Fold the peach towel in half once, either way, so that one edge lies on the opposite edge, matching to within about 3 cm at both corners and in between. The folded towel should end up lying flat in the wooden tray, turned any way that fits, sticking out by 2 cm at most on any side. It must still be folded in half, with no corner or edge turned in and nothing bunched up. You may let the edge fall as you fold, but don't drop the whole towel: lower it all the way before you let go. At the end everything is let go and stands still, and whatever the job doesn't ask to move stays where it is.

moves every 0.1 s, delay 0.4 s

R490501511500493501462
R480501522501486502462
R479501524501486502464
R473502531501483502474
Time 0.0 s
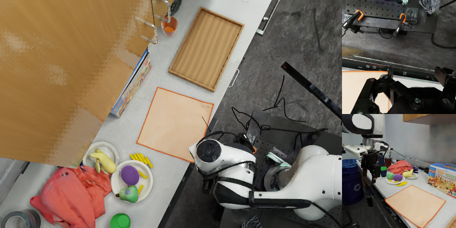C577 R536808258512598482474485404089e638700248

R469503535501481502483
R471502532501482501492
R469503535501481501500
R467504537501479502500
R470503533501481502500
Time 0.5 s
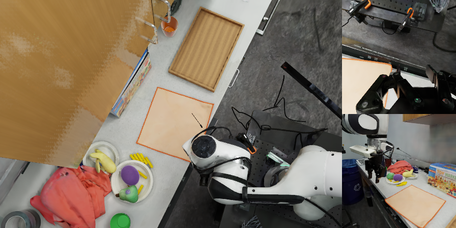C577 R530809265511598484491485402050e632699250

R469504535502480501500
R467504537502479502500
R471504533502481502500
R469505536502480502500
R468505538502479502500
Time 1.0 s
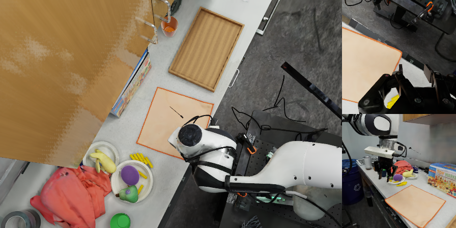C577 R520810276511599487513486402050e620698254

R471504534502481501500
R469505536502480501500
R467506539502479502500
R471505535502481502500
R470506538502480502500
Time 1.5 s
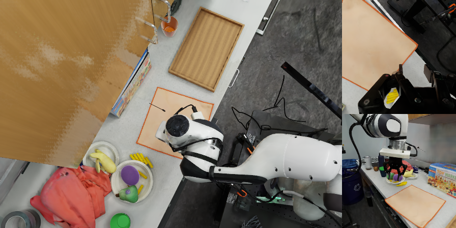C577 R510812286509599491537488408050e609699257

R468507539502479502500
R471506535502481502500
R469507537502480502500
R468508539502479502500
R471507535502481502500
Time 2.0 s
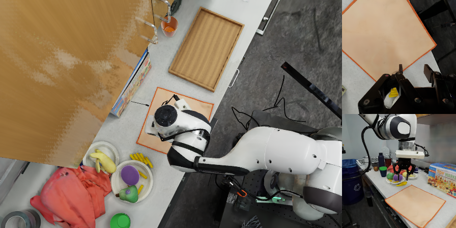C577 R500814297507600494558491419050e599702260

R469509537502481502500
R467510538502479502500
R471509533501481502500
R469512535501480502500
R467514536501479503500
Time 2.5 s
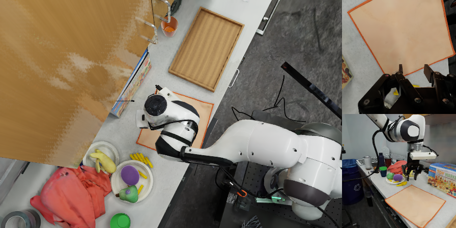C577 R491817308505600497575494434050e589706264

R470513531500482503500
R469518530500484502500
R468522528499486502500
R468523526499488502500
R473527520499491502500
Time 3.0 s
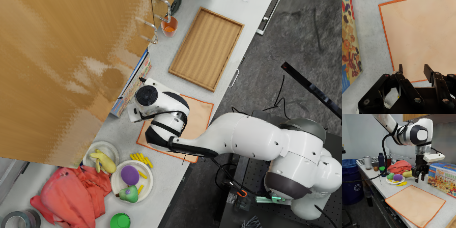C577 R482821320502600500589498454050e580711269

R479527513498495502500
R485525508498497502500
R488520505498498502500
R490515503498498502500
R491512502497499502500
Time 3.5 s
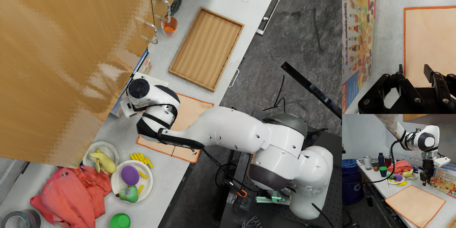C577 R474830329502600502594499465050e571718273

R491510502497499502500
R492509502498499502500
R492510502
R492510502
R493507501
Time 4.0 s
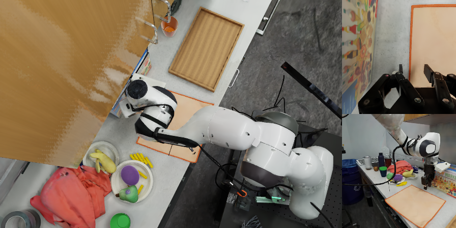C577 R473836330502600502594499466050e568722275

R493504501
R494502501497499501500
R494501501497499501500
R495501500497499501500
R495501500497499501500
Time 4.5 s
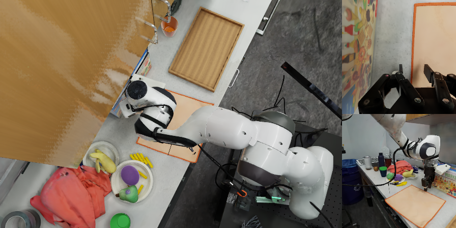C577 R472839330501600502594499466050e567723276

R497500500
hold
hold
hold
R501500498
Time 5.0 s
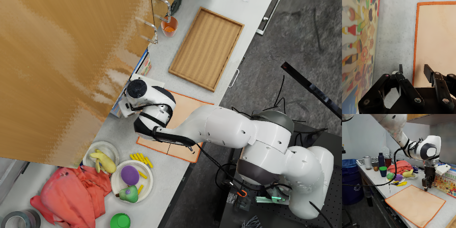C577 R471839331500600501594500467050e566724277

hold
hold
hold
hold
R503502500
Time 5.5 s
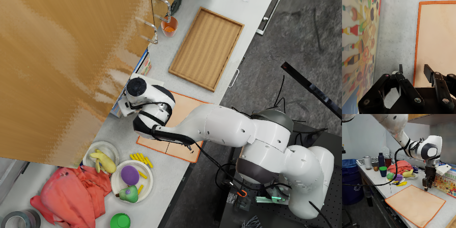C577 R471839331500600499594500467050e566725277

R505504499
R507505499
R509507498
R511507498
R511508498
R509508498
R506509499
R506508499
R500500500500500500500
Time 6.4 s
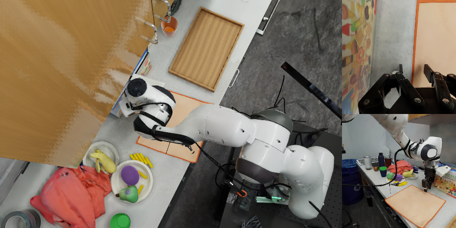C577 R472841330502600499594498467050e566725277

hold
hold
hold
R500497500500500500496
R500493500
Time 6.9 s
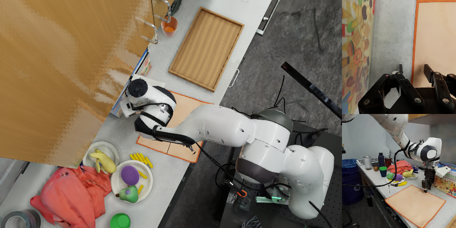C577 R472842330501600499594498467050e566725277

R500494500500500500460
R500495500500500500460
R501496500500500500460
R501497500500500500466
R501497500500500500475
R501497500500500500484
R501497500500500500493
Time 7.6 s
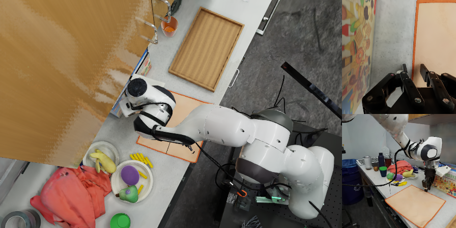C577 R472841330501600499594498467026e566725277

R501498500
R501498500
R502498500
R502498499
R501498499
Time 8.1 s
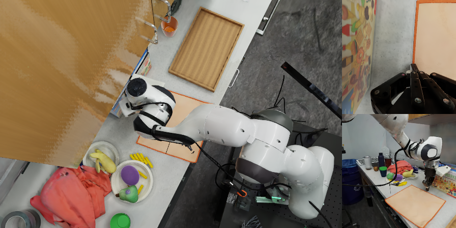C577 R472841330502600499594498467000e566725277

hold
hold
R504482498
R507464497
R516446494
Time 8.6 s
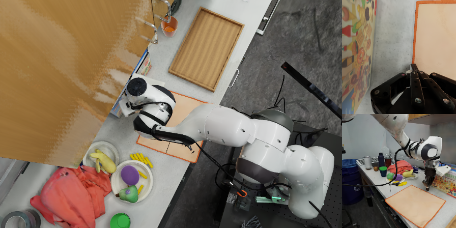C577 R472840330501600499594498467000e566724277

R526435492
R541437488
R554444485
R554462485
R548478488
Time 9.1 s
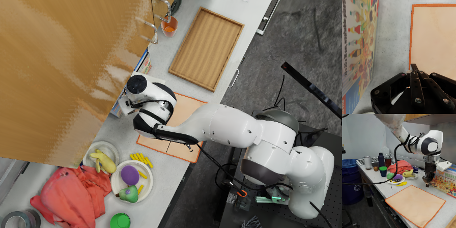C577 R473828329501600498594498467000e572719275

R539490491503500499500
R531498495503500499500
R525500499503500499500
R519500501504500500500
R516499503504500500500
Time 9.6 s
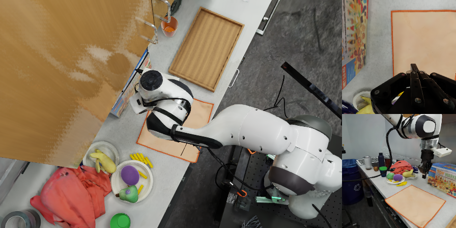C577 R487811323501600496594498467000e586708269

R514499504504500501500
R513499504504500501500
R512499505504500501500
R509500506504500501500
R506500507504500501500
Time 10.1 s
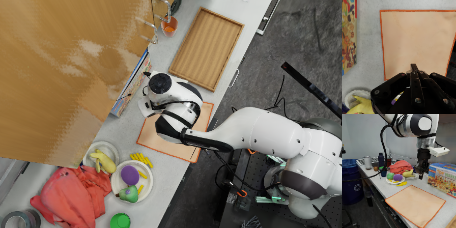C577 R494810320502600496594497467000e592705267

R504501508504500501500
R503502509504500501500
R502502509504500501500
R502502509504500501500
R502502507503500501500
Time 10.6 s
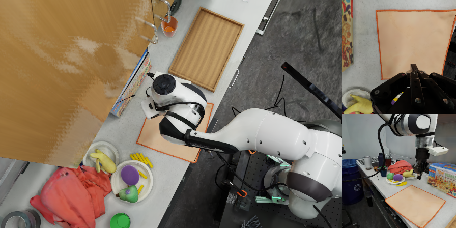C577 R496809319502600496594497467000e594704266

R501501504
hold
hold
hold
hold
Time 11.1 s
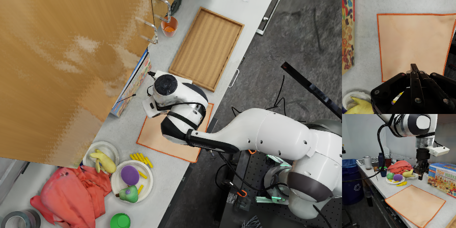C577 R497809322501600498594498467000e595704266

hold
hold
hold
hold
R488509502500501500540
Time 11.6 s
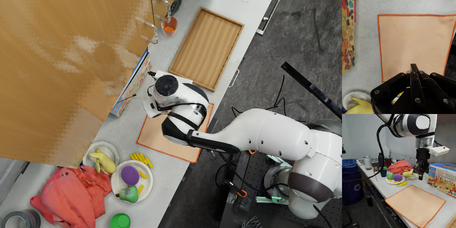C577 R497809321501600499595499468000e595704266

R476518505500501500540
R474520505500501500540
R465525508500501500539
R458527510500501500530
R453527511499502500522
R450530511499502500513
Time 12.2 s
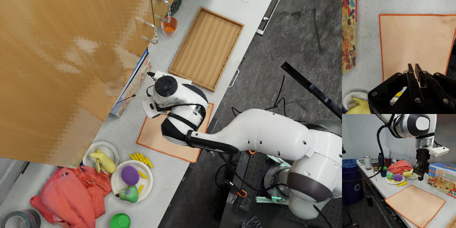C577 R495811322500600500595500468020e592705266

R450533510
R452533509
R461526506
R470526504497502500500
R477525501497502501500
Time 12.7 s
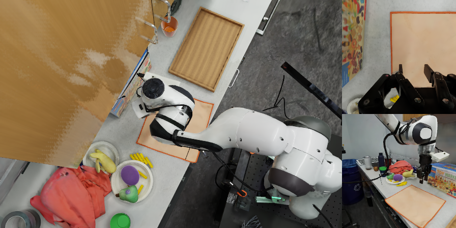C577 R484820325501600502595500468050e582710270

R482524500497502501500
R485522499497502501500
R486520498497502501500
R486517498497502501500
R487516497497503501500
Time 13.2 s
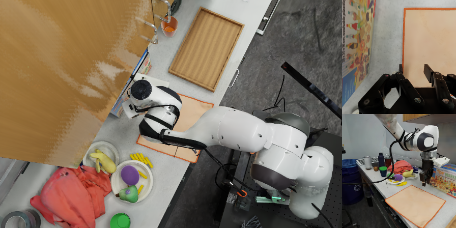C577 R476829327501600503595500468050e573717273

R487515497497503501500
R487515497497502501500
R488514497497502501500
R488512498497502501500
R489509498497502501500
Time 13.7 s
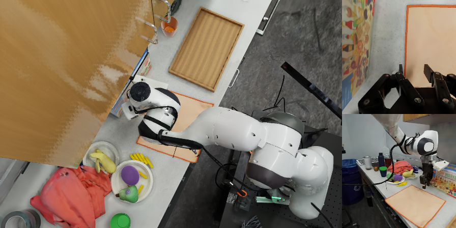C577 R475834328502600503595500468050e571719274

R489507498497502501500
R489506497497502501500
R490506497497502501500
R490506497496502501500
R491506498497502501500
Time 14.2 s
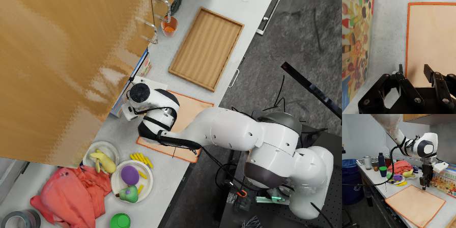C577 R475836328502600503595500468050e570720274

R494505499497501501500
R498502500
hold
R502498500
R502498499
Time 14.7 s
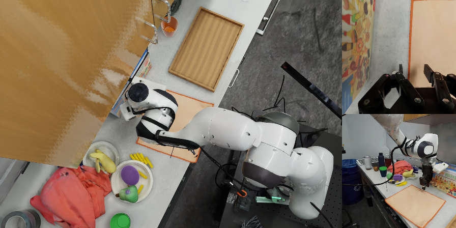C577 R472837327500600501594500467050e569721275

R503498498
R503499498
R503499499
R503498499
R502498499
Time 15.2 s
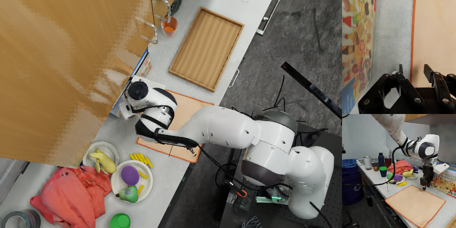C577 R472838327500600500594500466050e568722276

R502498500
R502498500
R502498500
R501498500
hold
hold
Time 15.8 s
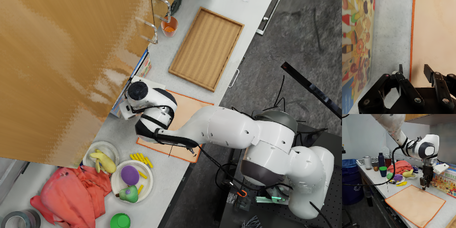C577 R472838327500600500594500466050e568722276

hold
hold
hold
R502504500
R502507500
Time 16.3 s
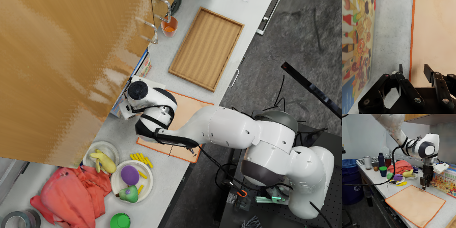C577 R472837327500600500594500467050e568722276

R502508500
R501510500
R500512501
R499511501
R498513502
R496514503
R495514503
R495515503
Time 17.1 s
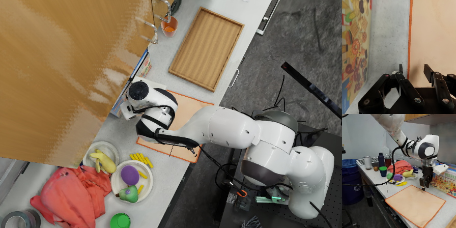C577 R474839326501600499594498467050e568722276

R494516503
R494514503
R494515503
R494515503
R494514503
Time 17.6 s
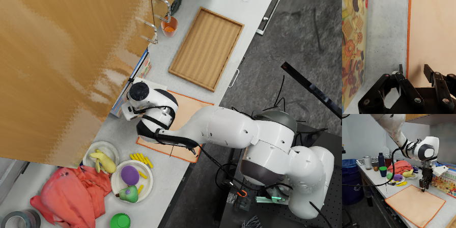C577 R474841326502600499594498466050e568722276

R494515503
R494516503
R495516502
R495519502
R496521502
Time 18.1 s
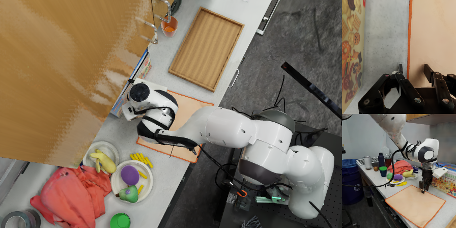C577 R474843327501600499594498466050e567723277

R500500500
R500500500
hold
hold
R500497499
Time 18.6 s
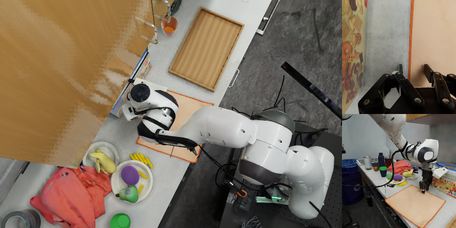C577 R474844327500600500594500466050e567723277

R500493499
R500494499500500500460
R501495499500500500460
R501497499500500499460
R501499499500500499462
R500500499500500500471
R500500500500500500480
R500500500500500500489
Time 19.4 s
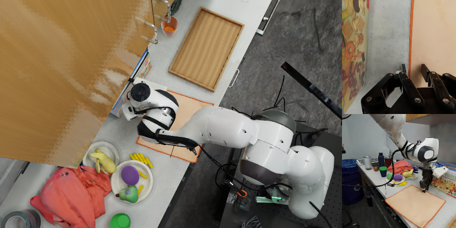C577 R473842327500600500594500466029e567723276

R500500500500500500491
R500500500500500500491
R500500500500500500491
hold
hold
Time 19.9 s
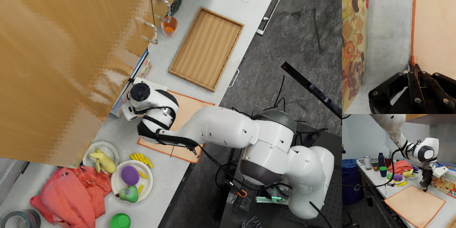C577 R474842327500600499594499466009e568722276

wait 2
R502482500
R505463499
R515445495
R524434492
R539435488
R552442484
R553460485
R547477487
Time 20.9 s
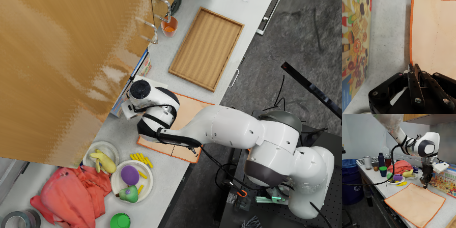C577 R475830326500600498594499466009e574717274

R537489490
R529496494
R522498497
R517498500
R513498501
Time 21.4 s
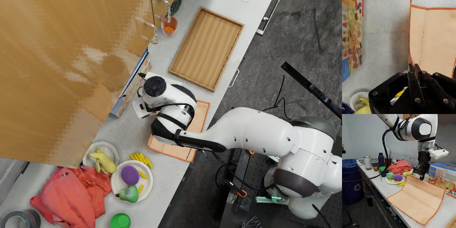C577 R490813320500600498594499466009e588707268

R512497502
R511497502
R511497503
R508498504
R505498505
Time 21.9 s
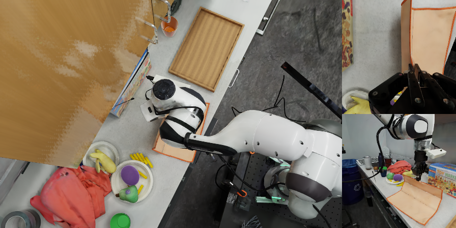C577 R496812318501600497594498466009e594704266

R503499506
R502500506
R501501506
R501501507
R500500506
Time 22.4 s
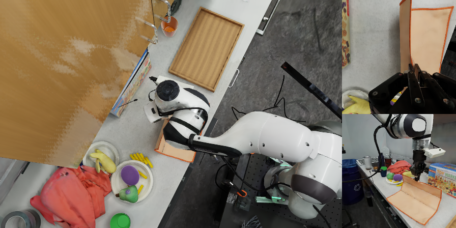C577 R498811317501600497594498466009e596703265

R499500504
R499500502
hold
hold
hold
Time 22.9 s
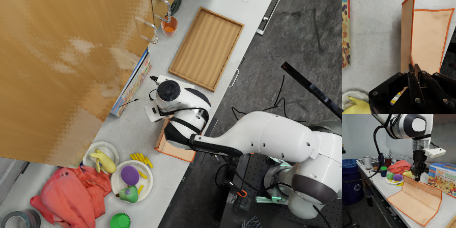C577 R499811318501600499594499466009e597703265

hold
hold
hold
hold
hold
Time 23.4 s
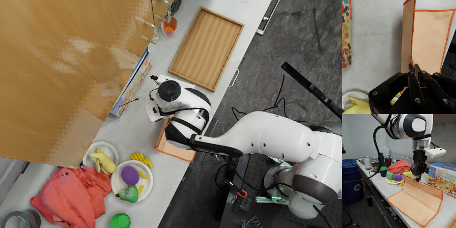C577 R498811318500600499594500467009e597703264

R514502495
R528504490
R540506486
R536504487
R538508486
R539512486
R542518485
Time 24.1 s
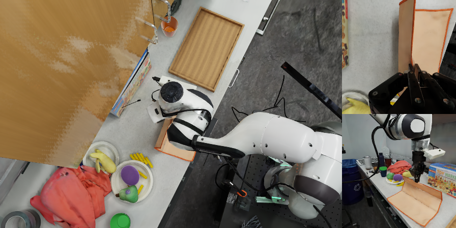C577 R503813317501600499594499466009e600702263

R534515488
R532520490
R530524491
R530529492
R525525494
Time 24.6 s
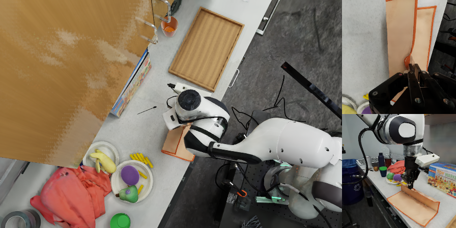C577 R517818311501600499594499466009e609700260

R518523497
R512520500
R508519502
R506518503
R504517504
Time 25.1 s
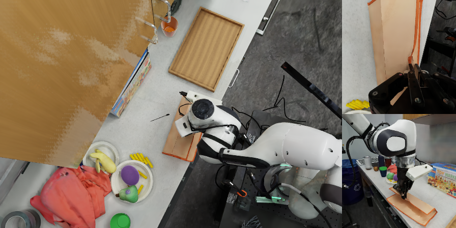C577 R526829307501600499594499466009e613699258

R502515505
R501513506
R500512506
R500511506
R500512506
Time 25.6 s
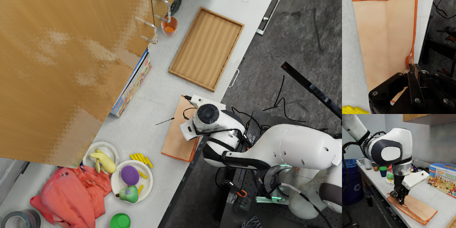C577 R529835306500600500594500466009e612699259

R500510506
R500507506
R499504506
R498502506
R498502505
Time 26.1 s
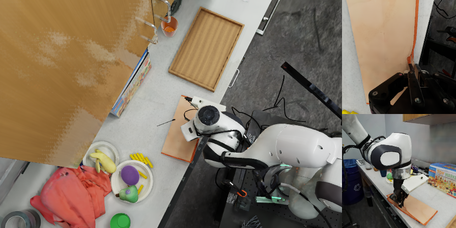C577 R530838306500600500594500466009e610699259

R498502505
R498502505
R498501505
R497500503
R496499501
R496499500
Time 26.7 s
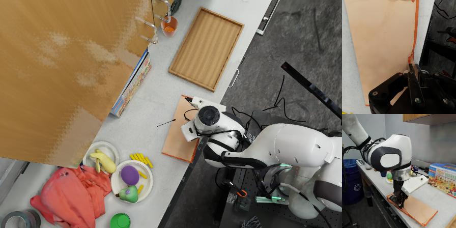C577 R531839306500600500594500467009e609699260

R497499498
R499500498
R500500497
R500500498
hold
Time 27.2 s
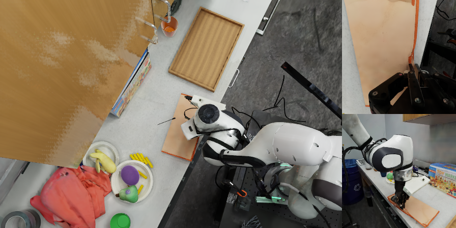C577 R530839308500600500594500466009e608700260

hold
hold
hold
hold
hold
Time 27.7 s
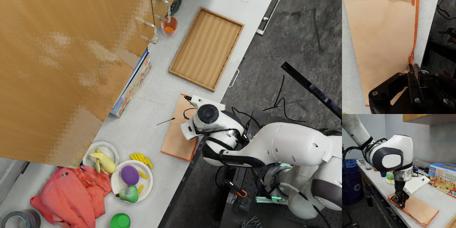C577 R530840307500600500594500466009e608700261

R501498499500500500540
R501497499500500500540
R501493499501500500540
R501489499501500500531
R500482504501506500523
R501475509501512500515
R501473514501519500506
R501473516501524500500
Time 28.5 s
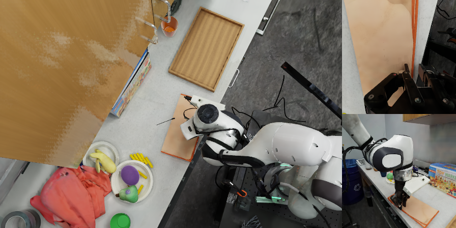C577 R530839307500600499594500467036e608700260

R500476517501527500500
R500479518501528500500
R500482520501528500500
R500485521501528499500
R499488523501529499500
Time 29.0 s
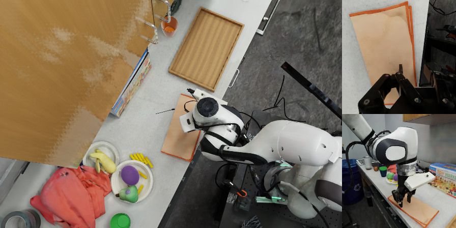C577 R529832312500600499586499449050e611699260

R498490525501529499500
R498494526501529499500
R498497527501529499500
R497500528500529499500
R497502528500529499500
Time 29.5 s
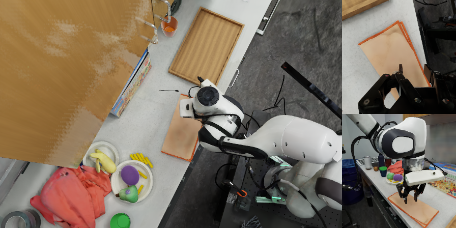C577 R528826320500600499565500424050e611699260

R496504528500530499500
R496505528500530499500
R496506528500529498500
R496507528500529498500
R496510528500529498500
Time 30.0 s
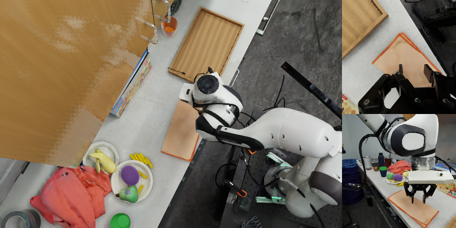C577 R528825329499600499537500407050e608700263

R496512527501530499500
R497516523501529499500
R497518519501527499500
R497517515501522499500
R496516512502517500500
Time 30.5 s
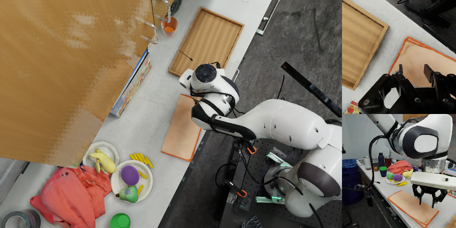C577 R527827339500600499504499400050e602702268

R497514510502514500500
R497513508503512500500
R498512507503512500500
R498512507503511500500
R498512506502511500500
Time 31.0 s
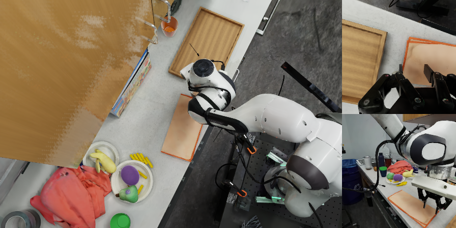C577 R526832342501600497481497402050e598704272

R498509506502509500500
R499507506502507500500
R498504506503505501500
R498502505503504501500
R499502505503504501500
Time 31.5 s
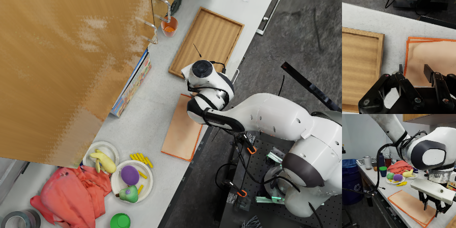C577 R526836343501600497471497404050e596705273

R499502504503504500500
R500502503502503500500
R500502501
hold
hold
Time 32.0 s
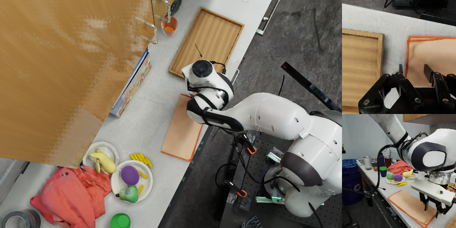C577 R526836344500600498468498405050e595706274

R502500499
R503500500
R503500500
R503500500
R502500500
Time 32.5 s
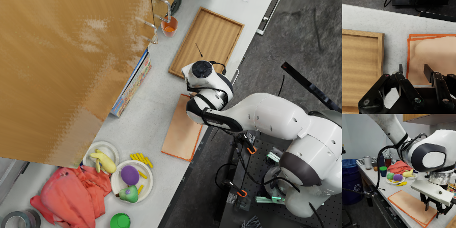C577 R525837344500600499467499406050e594706274

hold
hold
hold
hold
hold
hold
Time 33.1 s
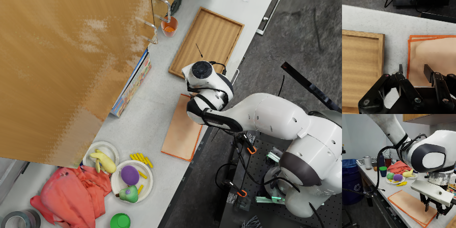C577 R526837344501600499467499406050e594706274

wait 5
R500501501
R500503502
R499506504
R499508505
R499511505
R499514505
R499513504
R499514504
R498514503
R498512503
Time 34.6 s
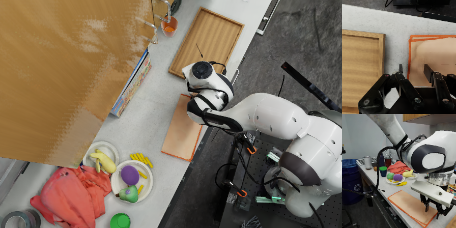C577 R526838345500600500467500406050e594706274

R498513503
R497514503
R497513503
R497514502
R497514502
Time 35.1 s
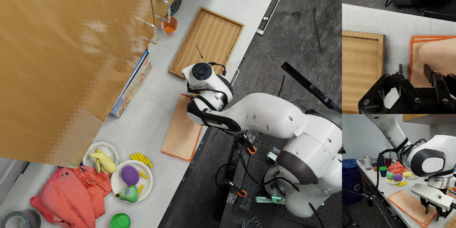C577 R526841345501600500467500406050e592707275

R497513502
R497514501
R497517501
R497517501
R497520501
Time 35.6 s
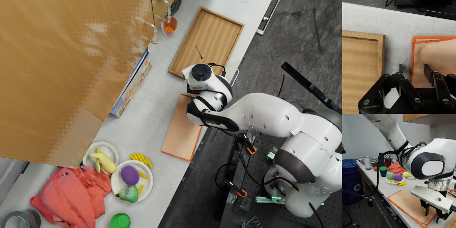C577 R526843345501600501467501406050e591707276

R497523501
R500500500500500500500
hold
hold
hold
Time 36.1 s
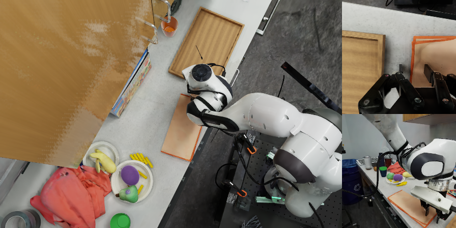C577 R526843345501600501467501406050e591707276

R501500500500500500484
R501498500500500500484
R501498499500500500460
R501500499500500499462
R501500499500500499466
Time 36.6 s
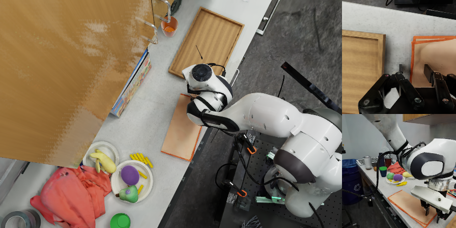C577 R526843345500600501467501406048e591707276

R501501499499500499471
R501501499499500499481
R501501499499500499489
R500501499499500499491
R500501499499500500491
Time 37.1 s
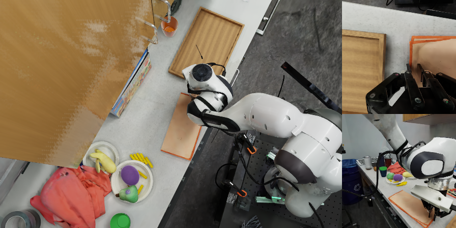C577 R526842346500600502467502406011e592707275

R500501499499500500491
hold
hold
hold
hold
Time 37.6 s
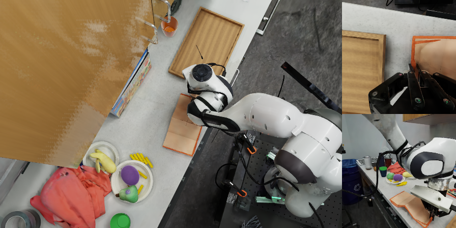C577 R526842345500600501467502406009e592707275

R500485502
R500470504
R502452512
R504437519
R504449516
R504466511
R503485506502497500491
R502495504502497499491
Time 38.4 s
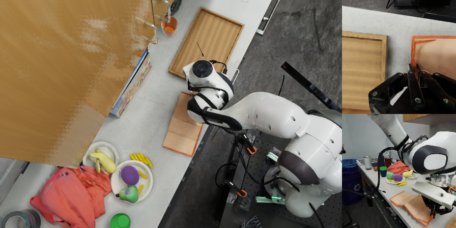C577 R527834347501600500465500406009e595706274

R502499504501497499491
R501499504501497499491
R501498504
R500498504
R500498503
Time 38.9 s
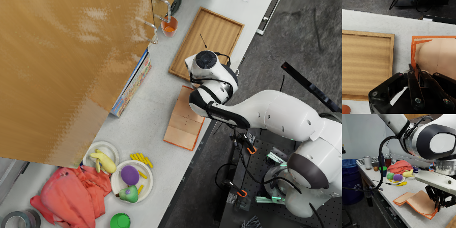C577 R528826349500600500465500406009e599704272

R499499502
R499499501
hold
hold
hold
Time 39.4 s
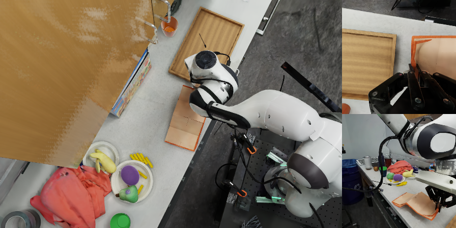C577 R528826350501600501467501406009e599704272

hold
hold
hold
R499498515500501500491
R499494530500502500491
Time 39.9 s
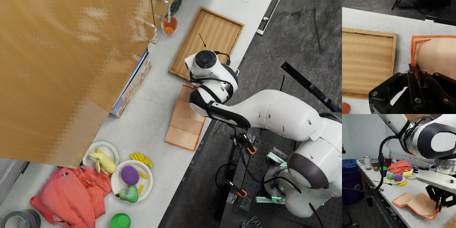C577 R528825350501600501467501405009e599704272

R498494534
R499495541500503500491
R499496544499503500491
R499497548499504501491
R497499536498503501491
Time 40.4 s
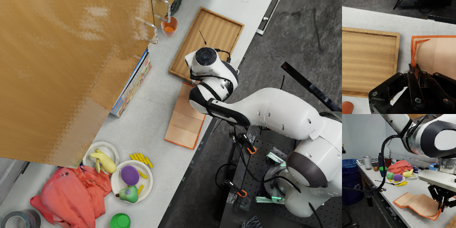C577 R529823355501600501466502406009e598705274

R497500536498503502491
R498500538498503502491
R500498544498503502491
R499499535498503502491
R501501536499503502491
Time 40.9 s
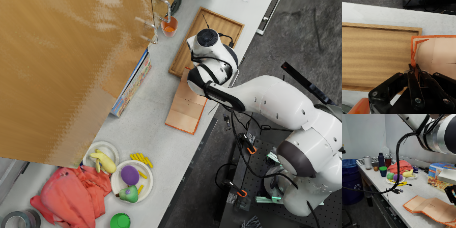C577 R531821370502600502463502407009e594708280

R503502538499503502491
R506502543499503502491
R503502534498502502491
R505503535498502502491
R506504537499502502491
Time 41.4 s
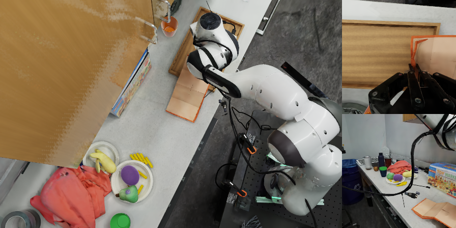C577 R534820384502600501460502408009e591712286

R508505543499502502491
R505505534
R506506535
R507507538
R509507543
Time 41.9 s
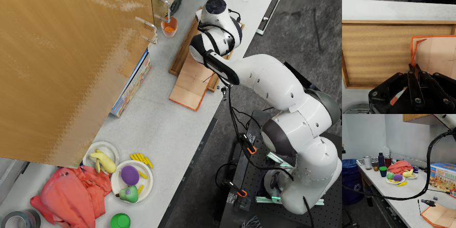C577 R539820397502600501457501409009e589717294

R505507534
R505509536
R505511538
R507512543
R503511534
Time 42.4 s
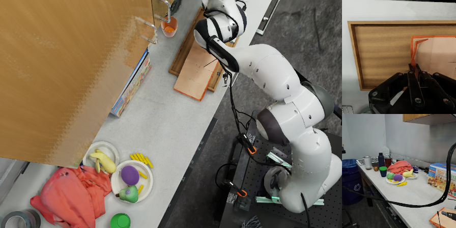C577 R546821410502600500457501410009e588724302

R503516535
R503519536
R503521537
R500519532
R497521526
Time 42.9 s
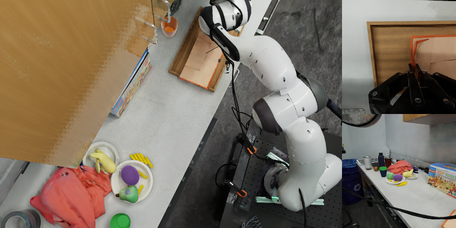C577 R552824422502600500456500410009e588733310

R493521520
R490520516
R490519513
R490516511500499503491
R490513509500499503491
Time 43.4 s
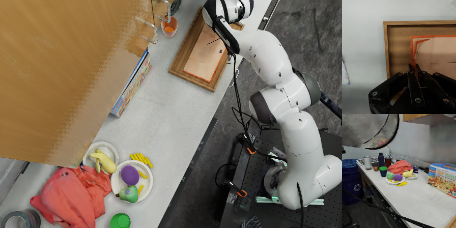C577 R557831431502600499456501410009e589743318

R490511508501499503491
R490511507501499503491
R490511507501499503491
R490511507501500503491
R489508507501500503491
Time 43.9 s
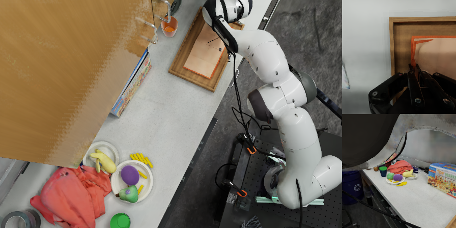C577 R558836435503600499456501410009e590749321

R489506505501500503491
R488504504501499503491
R488503503500499504491
R488503502500499504491
R489503502500500503491
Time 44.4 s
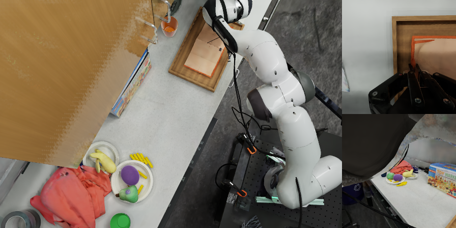C577 R559839436503600500456501410009e590751322

R491503501
R494503501
R496502500
R498501499
hold
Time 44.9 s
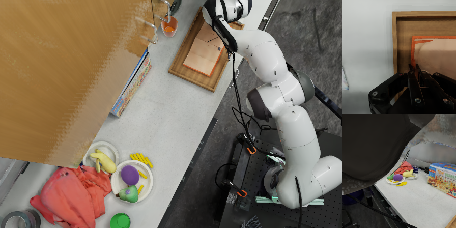C577 R557839437501600500456500410009e590753323

hold
hold
R501501499500500500515
R501500499500500500515
R501500499500500500515
R502500500500500500507
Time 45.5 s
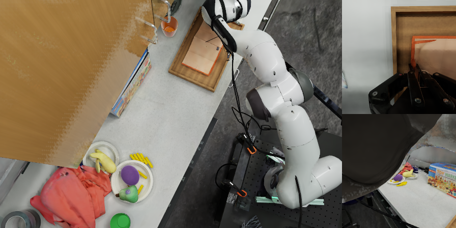C577 R556839437500600500456500410009e590754323

R502499500
R502499500
hold
hold
hold
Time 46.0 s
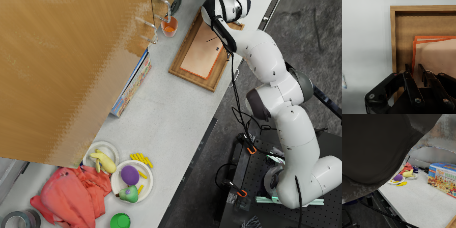C577 R555840437500600500456499410024e590753323

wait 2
R500486499
R500472499
R501451498500500500540
R503435497500500500540
R508426494500500500540
R513424492500500499540
R512446494500500499540
R510470496500500499536
R507490499500500498528
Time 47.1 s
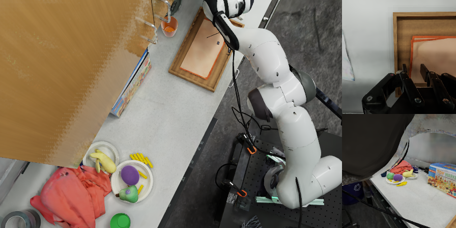C577 R556825437499600500456500410044e591749322

R505501500500500498519
R504502500500499498511
R504502500
R504501501
R503500501
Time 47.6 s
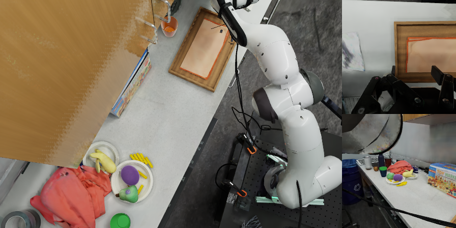C577 R558811435498600500456499410086e592743319

hold
hold
hold
hold
hold
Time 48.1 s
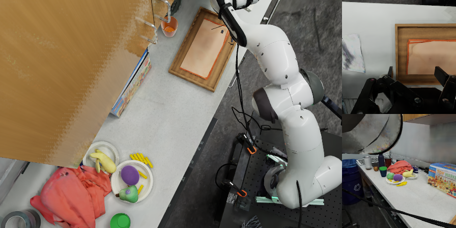C577 R560812435500600500457500410089e592743320

hold
hold
R499498500
R499498500
hold
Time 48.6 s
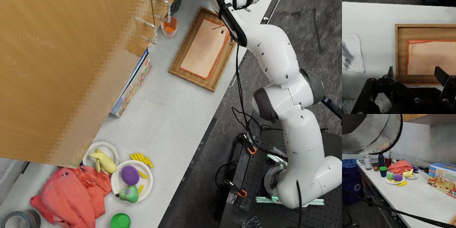C577 R560812435500600500457500410089e593743320

hold
hold
hold
hold
hold
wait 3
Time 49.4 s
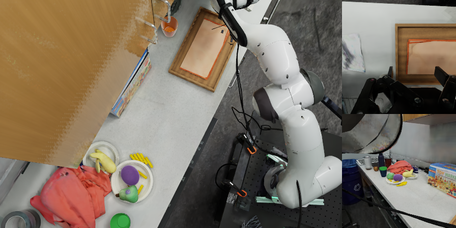C577 R559811435500600500457500410089e593743319

done
